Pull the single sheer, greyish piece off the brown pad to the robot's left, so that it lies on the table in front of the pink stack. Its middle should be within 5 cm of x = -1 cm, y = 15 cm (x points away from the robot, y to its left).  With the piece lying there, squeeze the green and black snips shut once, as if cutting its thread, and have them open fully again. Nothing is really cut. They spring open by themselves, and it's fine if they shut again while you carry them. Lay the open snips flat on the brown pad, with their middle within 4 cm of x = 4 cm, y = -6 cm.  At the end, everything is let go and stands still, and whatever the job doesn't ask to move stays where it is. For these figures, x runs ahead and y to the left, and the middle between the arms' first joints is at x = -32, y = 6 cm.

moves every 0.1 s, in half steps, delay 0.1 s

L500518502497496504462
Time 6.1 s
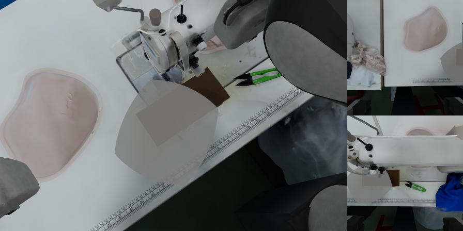C577 R535626313498600501583502556078e600541216 L442629244502600499581499558078e507541151

L499536504494492509462
L501566506491488515477
L503592507486484520500
L501600506484484521511
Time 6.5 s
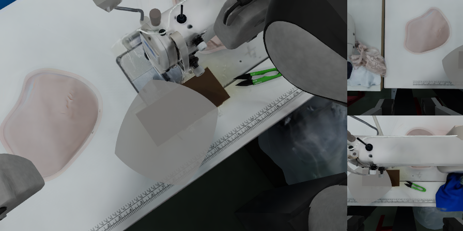C577 R535626313498600501583502556078e600541216 L442632245498600499579502561035e507540152

L502606509484484519500
L506606513486486518500
L507608518487486516500
L516608522489488512500
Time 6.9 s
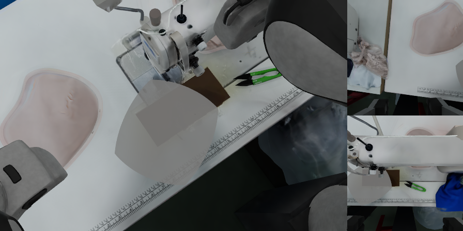C577 R535626313498600501583502556078e600541216 L444645247489599493574513566041e504537161

L521606527492490509500
L527604530495492507500
L532600533496494501500
L538598536498494500500
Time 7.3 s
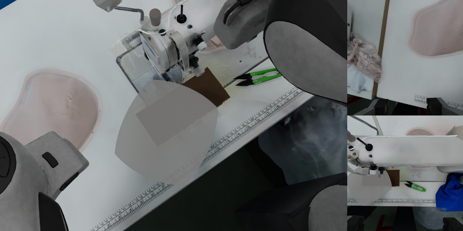C577 R535626313498600501583502556078e600541216 L448658251483598490571519568041e498535174

L541594539501496496500
L546590546503494494500
L551586551504494491500
L555584554504494489500
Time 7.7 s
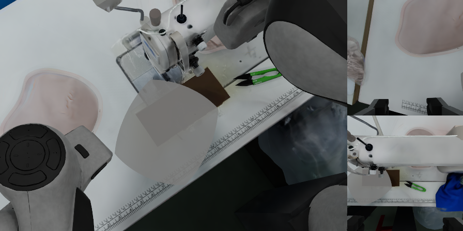C577 R535626313498600501583502556078e600541216 L454670256483598491570518569041e490534187

L558580556507494485500
L562578559508494481500
L562574557510494480500
L546558544505496485500
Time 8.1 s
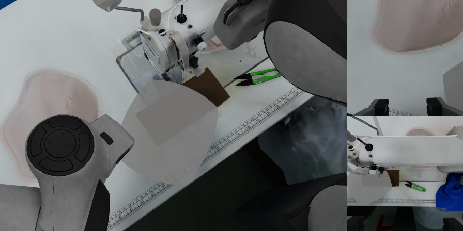C577 R535626313498600501583502556078e600541216 L463679263489599495569511571041e480537198

L545552539505496485500
L544546537507496487500
L544540535507496487500
L541538530506496489500
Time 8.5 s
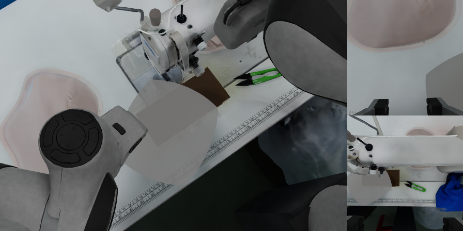C577 R535626313498600501583502556078e600541216 L469685268496600499569504572041e473540207

L533536527504496491500
L524530521504496493500
L519528518504496493500
L517526516503498494500
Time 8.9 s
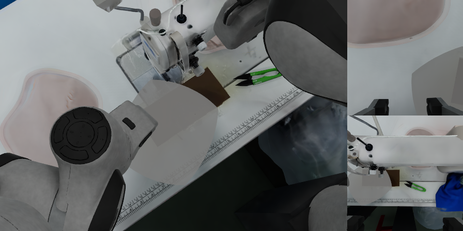C577 R535626313498600501583502556078e600541216 L474688272499600502568499573041e471543211

L518524514501498494500
L518524514501498494500
L520524514501498494500
L518522514501496494500
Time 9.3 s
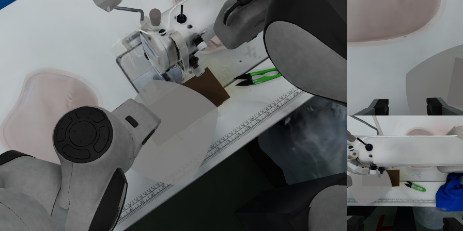C577 R535626313498600501583502556078e600541216 L476690273501600503568497573041e470544213

L513520509
L509518508
L505516505
L505514505
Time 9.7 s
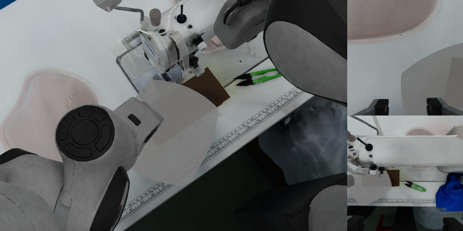C577 R535626313498600501583502556078e600541216 L477691274503600504568496574041e469545215

L506514503
L506512503
L506510503
L502506502
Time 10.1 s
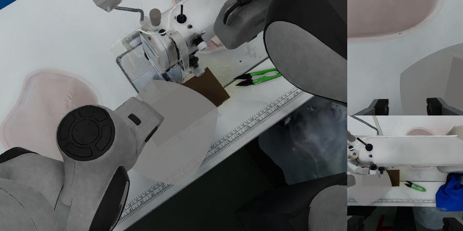C577 R535626313498600501583502556078e600541216 L477692274503600503567495574041e468546216

hold
hold
L498496500
L500496498
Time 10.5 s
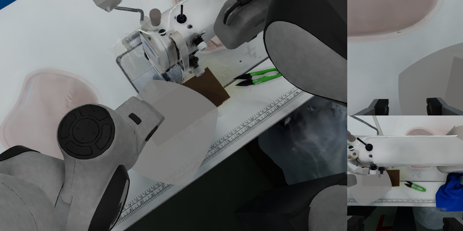C577 R535626313498600501583502556078e600541216 L478693275504600503567495574041e468547217

L500496498
L500496498
L500496498
L500496498
L500496498
L501508496
L503520494502498500500
L503530494
L505538493500496500500
L507540493
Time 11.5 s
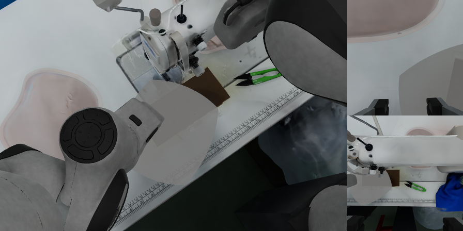C577 R535626313498600501583502556078e600541216 L477694275503600505566495575041e469547219

L505538495
L502534502
L499532506
L496530509
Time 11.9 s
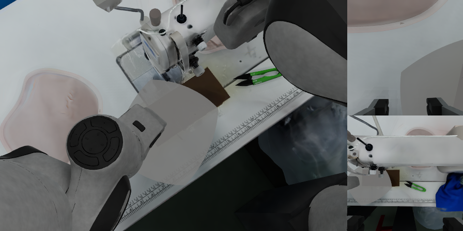C577 R535626313498600501583502556078e600541216 L478698273503600504566495575041e470550223

L498526508
L498524508
L499522506
L499518506
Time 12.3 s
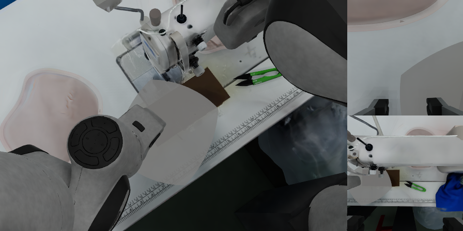C577 R535626313498600501583502556078e600541216 L478700273503600504566495575041e470551225

L499516506
L499514506
L499512506
L499512504
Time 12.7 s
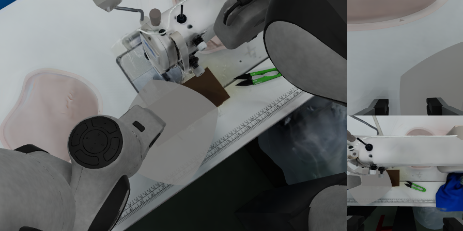C577 R535626313498600501583502556078e600541216 L478701274503600504566495575041e470552226

L499512504
L500510502
L500506502
L502506502
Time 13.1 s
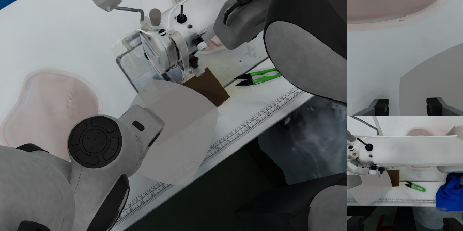C577 R535626313498600501583502556078e600541216 L478702274503600504565495576041e470552227

L502506502
L502506502
L502506502
L500506502
L502506502
L502506502
L502506502
L502506502
L502506502
L502504502498500498495
L502502502498500498495
L502502502498500498491
L500502500498500498491
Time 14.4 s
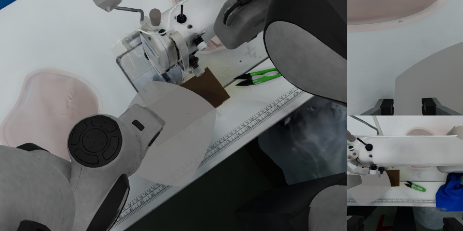C577 R535626313498600501583502556078e600541216 L478702274503600505565495575032e470552227

L500500498498500500491
L499502494498500500491
L499502494498500500491
L499502494498500500491
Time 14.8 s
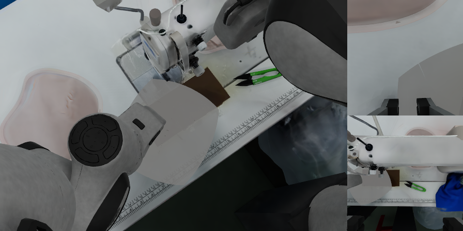C577 R535626313498600501583502556078e600541216 L478701275503600505565494575014e470553227

L500502492496500499495
L499502494496500499495
L499502494498500500495
L499502494498500500495
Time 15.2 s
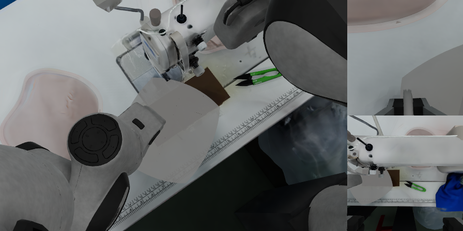C577 R535626313498600501583502556078e600541216 L478702275503600505565494576009e470553227

L499502494498500500495
L499502494498500500506
L499502496
R513510507503498496472 L498500491
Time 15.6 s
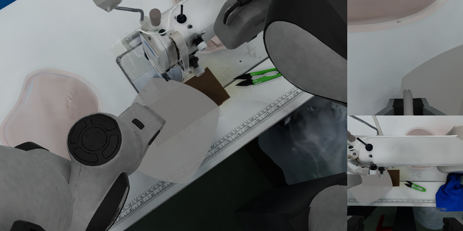C577 R535626313498600501583502556078e600541216 L478702275503600505565494576009e469553227

R528522512506496491472 L496498489
R551538522511494484488 L493496484
R572556528514490478509 L492492480
R578562530515490476500 L490490478500502500500
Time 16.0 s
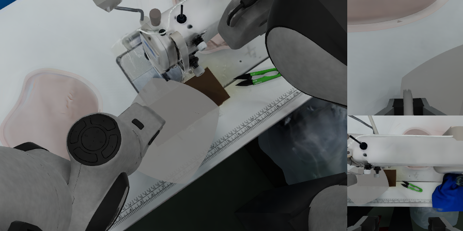C577 R538627315501600504582497557050e599541216 L478702275504600504565494576009e469553226

R580570528515486476500 L485488471500504500500
R578576528515482474500 L482486466
R572576526513480474500 L481484464500504502500
R569582524511474474500 L477484461500506500500
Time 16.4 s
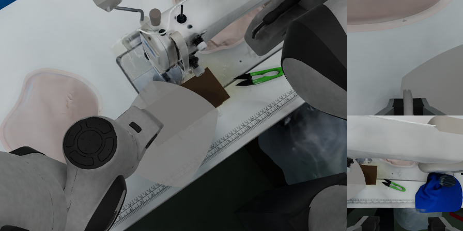C577 R548636319511599512578483561048e597540215 L477701273504600504566495575009e468552226

R565588523509470473500 L473484462502510500500
R555580519507472477500 L472484464502510500500
R550586514504468478500 L470484464502510500500
R546590513502464478500 L469482463504512501500
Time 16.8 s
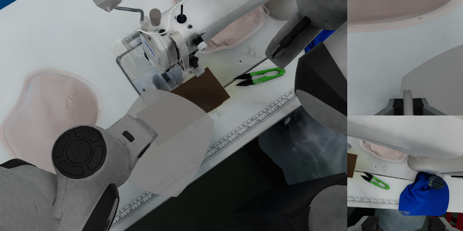C577 R557646322520596521567471568048e591538218 L474701269504600502568495573009e466551224

R535576509500470482500 L473482470504512501500
R531584506495466485500 L469482469504512503500
R529590508493460486500 L465482469504514503500
R521574506494468489500 L472482474504512503500
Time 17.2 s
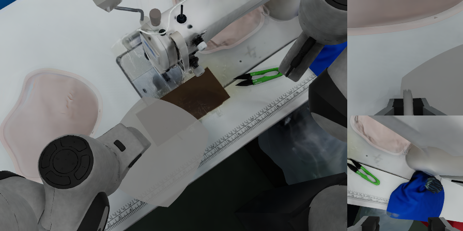C577 R562656324525593527553464577048e585536226 L470701265505600502572495570009e464551222

R520582504489466492500 L465482473506512503500
R516588503489464494500e477492638 L459482471506514503500
R511594506486458499500 L453482470506516501500e477486463
R508600510481458504500 L449482470506518501500
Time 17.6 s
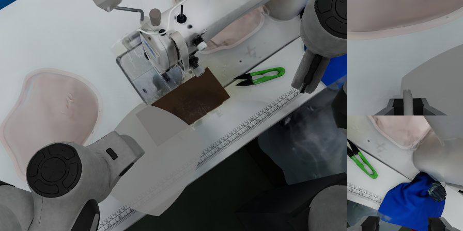C577 R566665324525592530534463586048e580534238 L466701262505600501575496566009e462551220

R498596508477460514500 L447482471504516501500
R489590506473462521500 L449482472504516503500
R478578498472468529500 L454482475504514503500
R471566490471470533500 L458482475504512503500
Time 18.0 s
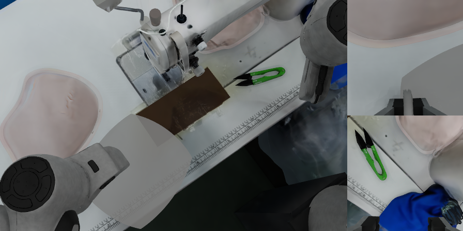C577 R565676323514596526517472594048e581535257 L458701258506600501579495560009e456551216

R469556484473470535500 L461482478504510503500
R469548482475472536500 L465482479504508503500
R479538484480480527500 L474482485503506505500
R478532477481482525500 L480484488503506505500
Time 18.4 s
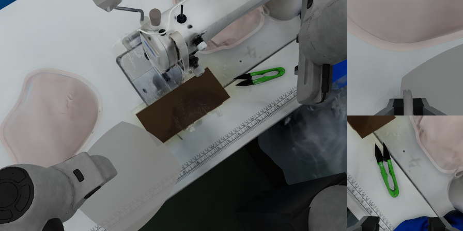C577 R560683322495599515506485599048e584538270 L453701255506600502581494558009e453550213

R478526475483486525500 L485484491503504505500
R478522475483486525500e608530533 L485484491503504505500
R480522478483486523500e612534532 L483486491503504505500
R477522481485488524500 L484486489503504505500
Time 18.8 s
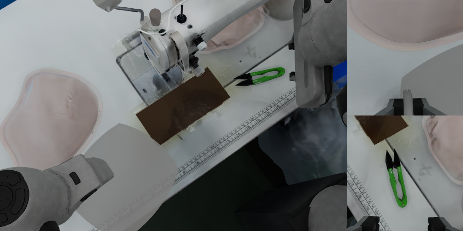C577 R557686320486599508500492600048e592541275 L452701254506600502581494558009e452550213

R475522483485490524500 L484486489503504505500
R472520486486490522500 L482486490503504505500
R473518491488490520500 L482486490503504505500
R480514498491492517500 L483486491503504505500
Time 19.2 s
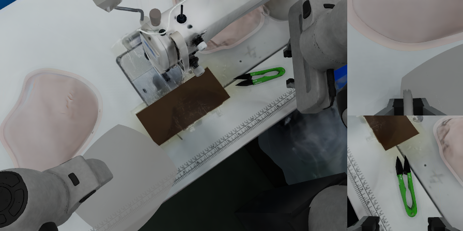C577 R555688317478598502496497600048e603544278 L452702254506600501581494558009e452550212

R485510501494494511500 L483486491503504505500
R489506502495496507500 L485486491503504505500e501490484
R492504500497498506500 L485486491503504505500
R494504501 L485486493
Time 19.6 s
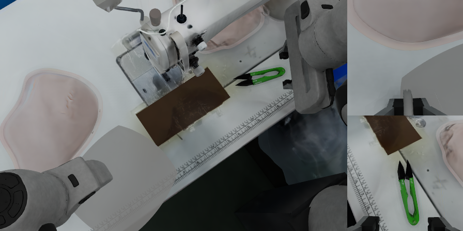C577 R554689317474597499494499600048e608547279 L451701253506600502583494556009e452550212

R494504499 L488486498
R496504499 L493488503
R496504501e524512505 L501488506
L502490509
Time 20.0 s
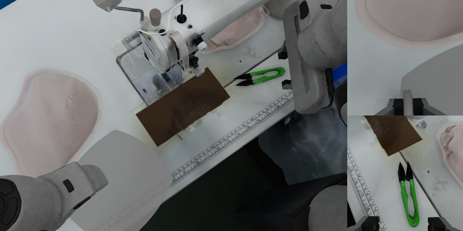C577 R553690317473596498493500600048e609548280 L449701251505600502583495556009e451550211

L505492507
L507496505
L507498504
L508500502
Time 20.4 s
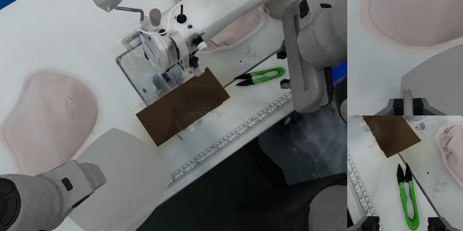C577 R553690317471596497494501600048e612549281 L449700252504600503583495556009e452549210

R502498498 L506500499
R502498498 L504500499
hold
hold
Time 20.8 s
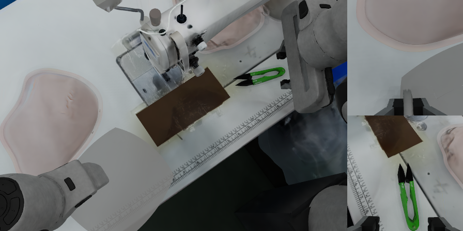C577 R553690317471596498492500600048e612549281 L449700252504600503583495556009e452549210

hold
hold
R497512504 L500500500500500498522
R491526506500498498500 L500500500500500498522
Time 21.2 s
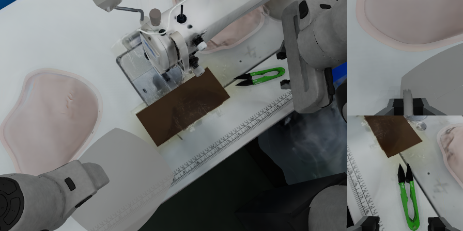C577 R553690317471596498493500600048e611549281 L450700252504600503583495556012e452549210

R484544511 L498500500500498498515
R474556517 L496502497
R472554517 L491484494
R475552515e439542580 L491466494
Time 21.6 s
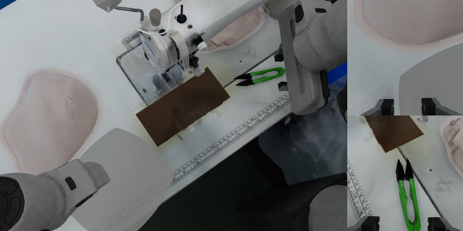C577 R552695317473596498493500600048e606551288 L450699253504600503583495556030e452549209

R481538513e464536558 L477456483498502502500
R490528510 L465452471497504506500
R494520509499498506500 L460456466496504507500
R495514507499498506500 L466464467495504507500
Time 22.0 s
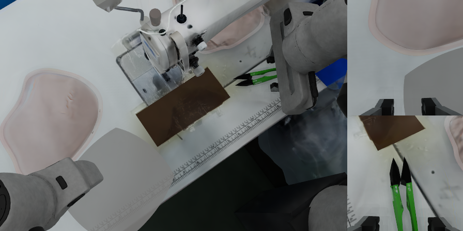C577 R550700318475597497492501600048e599555295 L447694252505600503581494558030e453546202

R495510505e491510515 L474472475495504505500
R495508505e489508512 L485482483495506503500
R497506506 L488486487497506504500
R494506499 L488490489498504502500
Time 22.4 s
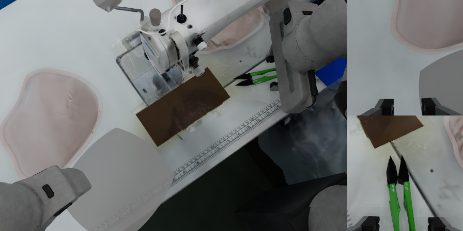C577 R550701319474597497492501600048e599556297 L443690248502600502581498558030e457542197

R494506499 L485490491
R494506497 L483488491498504502500
R496504497 L482488488497506504500
L486490489497506504500
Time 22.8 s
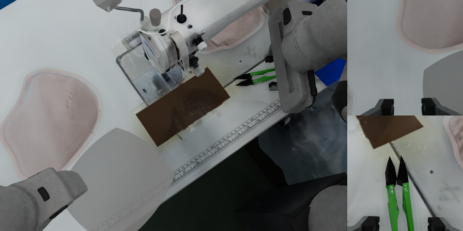C577 R550701319473596497491501600048e598556297 L442689247501600501581498558030e459541196

L489492494
L494494497
L496496499
hold
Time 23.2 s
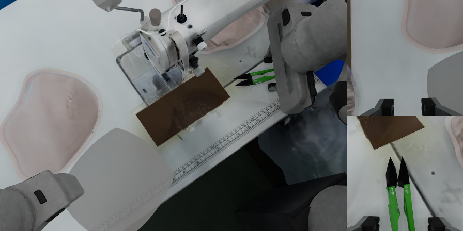C577 R549702319472596497491501600048e598557298 L440688246500600501582500558030e460540195

hold
hold
hold
hold
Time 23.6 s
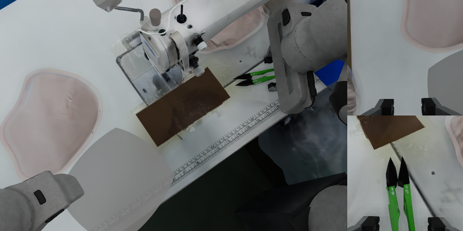C577 R549702319472596497491501600048e598557298 L440688246500600500583500556030e461540195

hold
hold
hold
R502498500502500500495e490498500
R502498500502500500495e490498500
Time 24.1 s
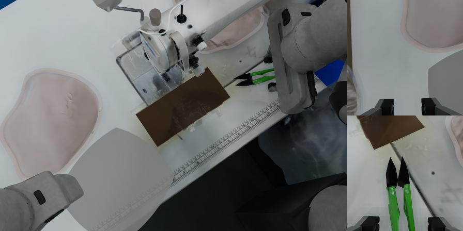C577 R549702319472596497491501600047e598557298 L440688246500600500583500556030e461540195

R502500500500500498491
R498500498500498498491
R496498497500498498491
R496498499500498498491
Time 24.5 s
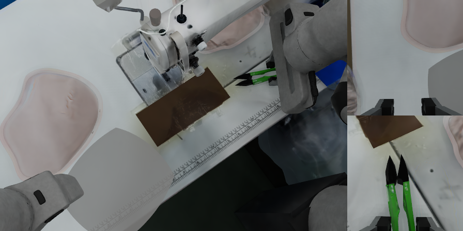C577 R550702319471596497492501600027e598557298 L440688246500600500583500556030e461540195

R498500500500500498491
R500500502500500498491
R501500504500502498492
R501500506500502498495
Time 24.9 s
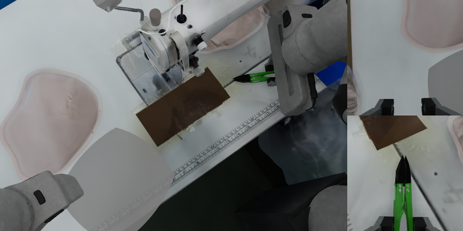C577 R549702318471596497491501600017e597557298 L440688246500600500583500556030e461540195

R503500507500500498493
R503500507500500498495
R503500507500500498495
R501500504500500498506
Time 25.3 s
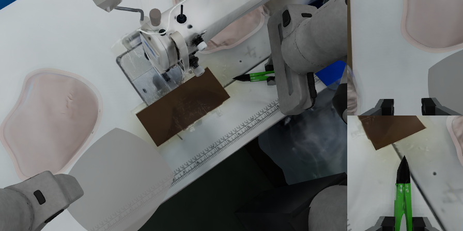C577 R549702319472596497491501600017e597557298 L440688246500600500583500556030e461540195

hold
hold
hold
hold
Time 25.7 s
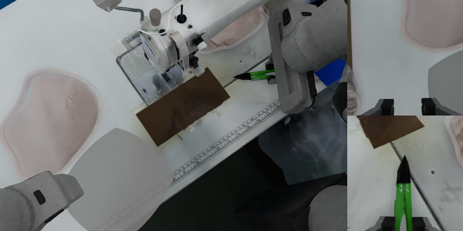C577 R550702319473596497491501600017e597556298 L440688246500600500583500556030e461540195

hold
hold
hold
R500500498500500502517
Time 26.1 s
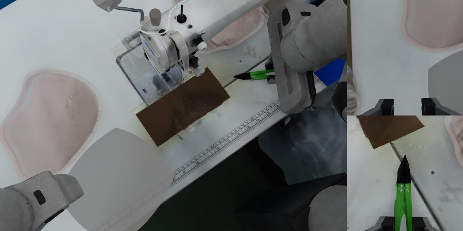C577 R550702319473596497491501600017e597556298 L440688246500600500583500556030e461540195

R500500498500500502517
R500500498500500502511
hold
hold
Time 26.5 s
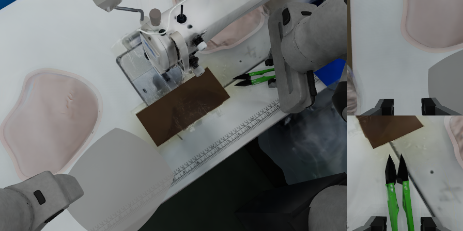C577 R550701319473596497492501600033e597556298 L440688246500600500583500556030e461540195

hold
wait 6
R498502498500500502495
R498500498500500502495
R500500500500500502491
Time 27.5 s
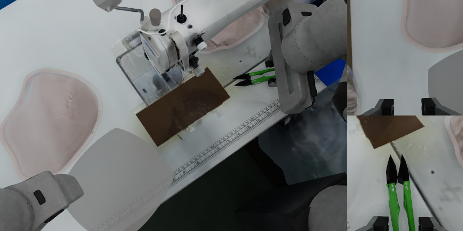C577 R550701319473596497491501600027e597556298 L440688246500600500583500556030e461540195

R500502500500500502491
R500502500500500500495e497502504
R500502500500500500492
R498502500500500500495
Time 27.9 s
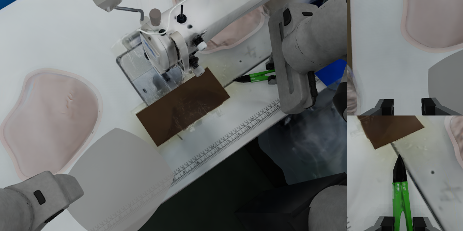C577 R550701319472596497491501600018e598556298 L440688246500600500583500556030e461540195

R500502502500502500493
R499502504500502500495
R499502504500502500506
hold
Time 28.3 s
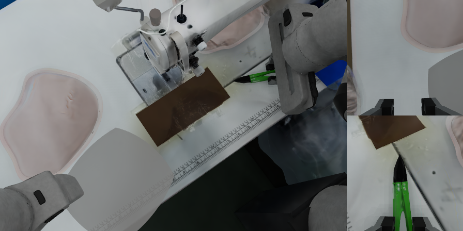C577 R550701319472596497491501600017e598557298 L440688246500600500583500556030e461540195

R499502504
R497502504
R497502504
R497502504
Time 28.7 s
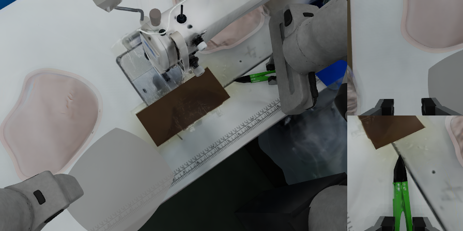C577 R550701319472596497492501600017e598557298 L440688246500600500583500556030e461540195

R497502504
hold
hold
hold
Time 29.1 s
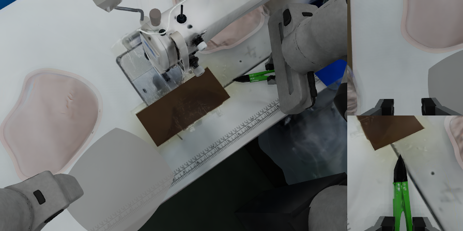C577 R549701319472596497492500600017e598557298 L440688246500600500583500556030e461540195

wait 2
R503486496
R502470490
R481458472500508498500
R464450454500516498500
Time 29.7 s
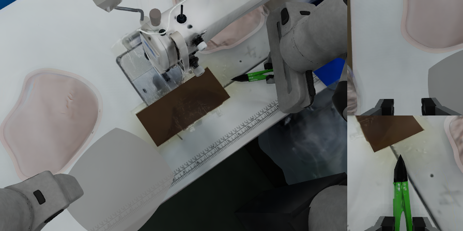C577 R548700319472596497491501600017e598556297 L440688246500600500583500556030e461540195

R464454446501518494500
R448456443504520493500
R435456448506524491500e327438427
R428456449508528491500
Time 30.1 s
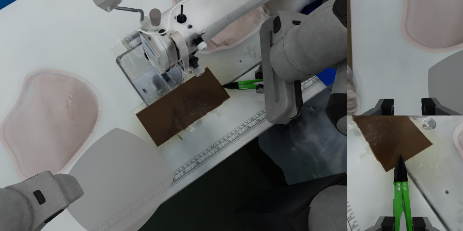C577 R542699313472596496500504600017e586554296 L440688246500600500583500556030e461540195

R418464451509530496500
R419470457508530500500
R432478464507528504500
R458480477506524503500
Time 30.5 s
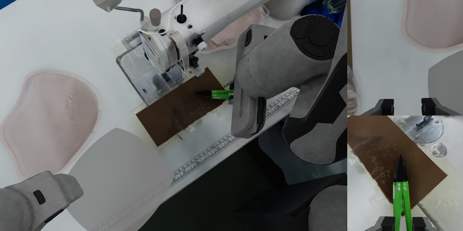C577 R528698307474597501512502599017e563551291 L440688246500600500583500556030e461540195

R472488486505520505500
R481494492503518505500
R485498493503518505500
R485504491504516503500
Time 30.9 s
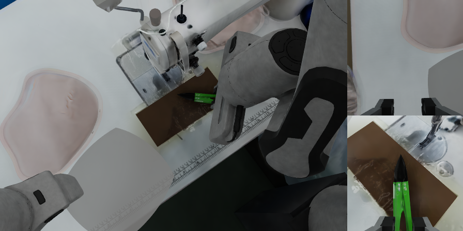C577 R521698305473596504520501598017e556552287 L440688246500600500583500556030e461540195

R485504491504512503500
R489502492502510502500
R494506497502508502500
R497508504504508503500
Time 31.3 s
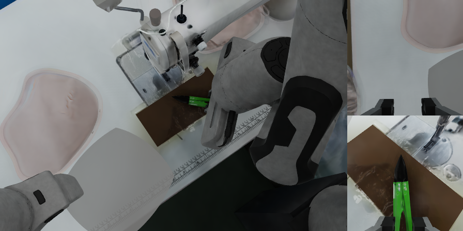C577 R518699303472596505523502597017e552553287 L440688246500600500583500556030e461540195

R498512508504506503500
R497516506504504501500
R499512506
R501506506
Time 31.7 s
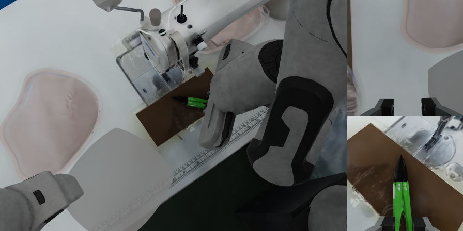C577 R517701303472596505525502597017e550555288 L440688246500600500583500556030e461540195

R503500507
R505500507
R507500505
R507500504
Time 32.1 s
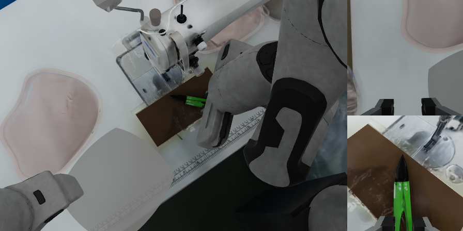C577 R517701303472596506526501597017e549556288 L440688246500600500583500556030e461540195

R506500501
R507500497
R507500497
R507500497
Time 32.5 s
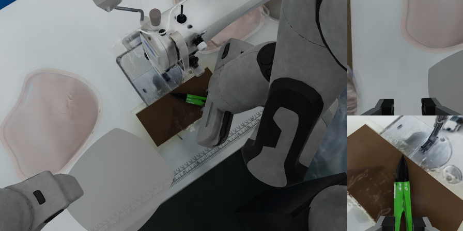C577 R517701304472596508526500597017e549556288 L440688246500600500583500556030e461540195

R505500495
R505500495
R505500495
R505500495
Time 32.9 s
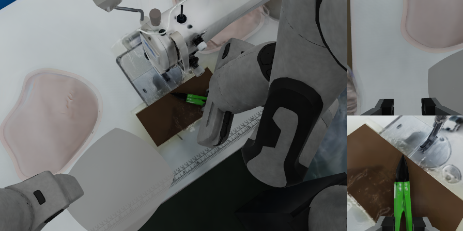C577 R517701304472596508526500597017e549556288 L440688246500600500583500556030e461540195

R503500494
R503500494
R503500496
R503500496
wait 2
R502500498498500500529
R502500498498500500529
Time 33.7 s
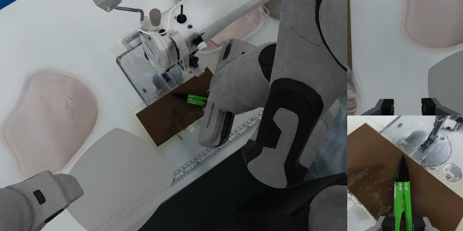C577 R517701304472596508526500597022e549556288 L440688246500600500583500556030e461540195

R500500500500500502519
R495496507
R492492509
R492492509
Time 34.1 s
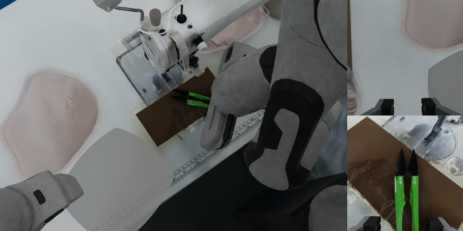C577 R519702303473596507526501597045e549556289 L440688246500600500583500556030e461540195

R490494508
R493494507
R493496505
R495496503
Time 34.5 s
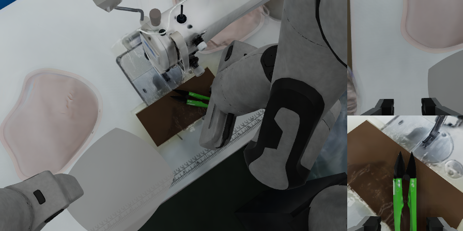C577 R518702303471596507526501596045e549556289 L440688246500600500583500556030e461540195

R500484500
R503470496
R524450505498506498500
R544430513497514495500
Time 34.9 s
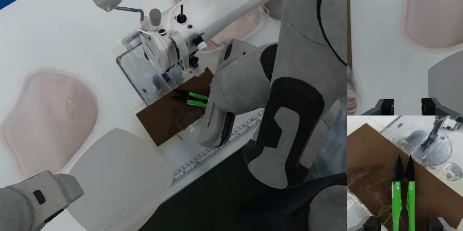C577 R517701304471595508526500597045e550555289 L440688246500600500583500556030e461540195

R560428516497520493500
R563432512497522493500
R556444503497520493500
R542458494497516493500
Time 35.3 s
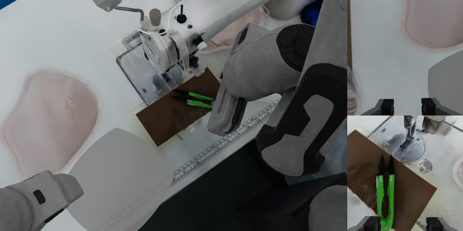C577 R524694309473596509533500594045e559549285 L440688246500600500583500556030e461540195

R532468492497514495500
R523476488497510495500
R520480490494510497500
R522480490495510495500
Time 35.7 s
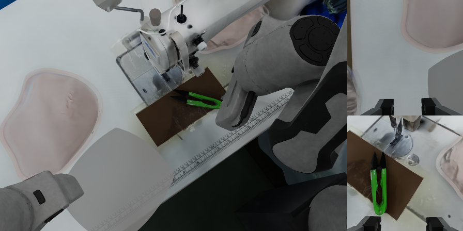C577 R528691310475596510537500593045e564545281 L440688246500600500583500556030e461540195

R524480492497510495500
R523478496499510496500
R518480491498508498500
R513482486498508498500
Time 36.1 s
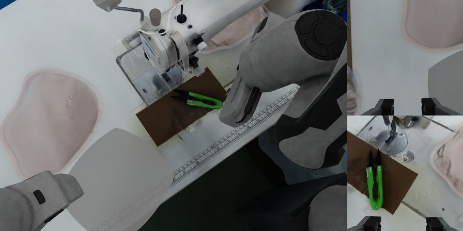C577 R530690312476597510540500592045e567544280 L440688246500600500583500556030e461540195

R511484484498506498500
R507486483496506497500
R507486483496506497500
R507486485498506498500
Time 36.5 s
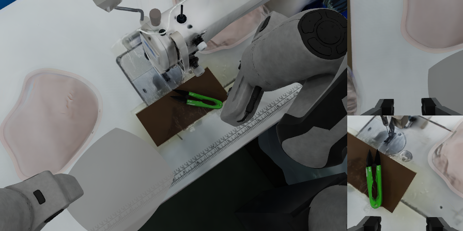C577 R531689311476597510541501591045e568543280 L440688246500600500583500556030e461540195

R508488489
R506490491
R503494494
hold
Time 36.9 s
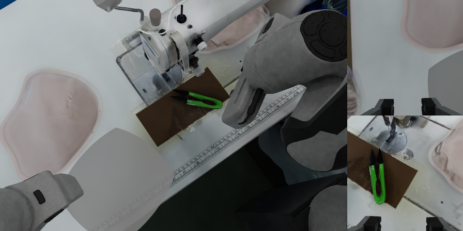C577 R532687310477597510543501590045e569542277 L440688246500600500583500556030e461540195

hold
R498504502
R498506502
R498506502
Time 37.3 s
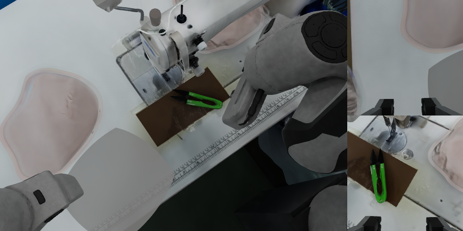C577 R532687310477597510543500590045e569541276 L440688246500600500583500556030e461540195

R498504502
R498504502
R499504504
R499504504
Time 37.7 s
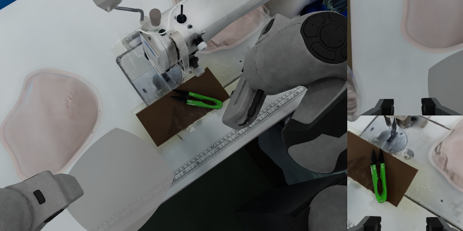C577 R532687310477597511543500590045e569541276 L440688246500600500583500556030e461540195

R499504504
R499504504
R499504504
R499504504
R499504504
R499504504
R500504502
R500506502
R500504500
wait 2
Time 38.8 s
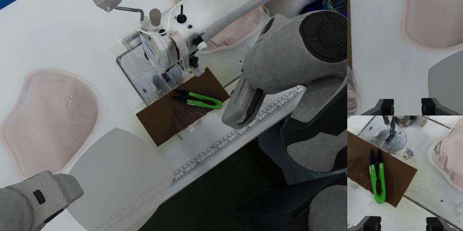C577 R532687310478597510543501590045e569542277 L440688246500600500583500556030e461540195

done
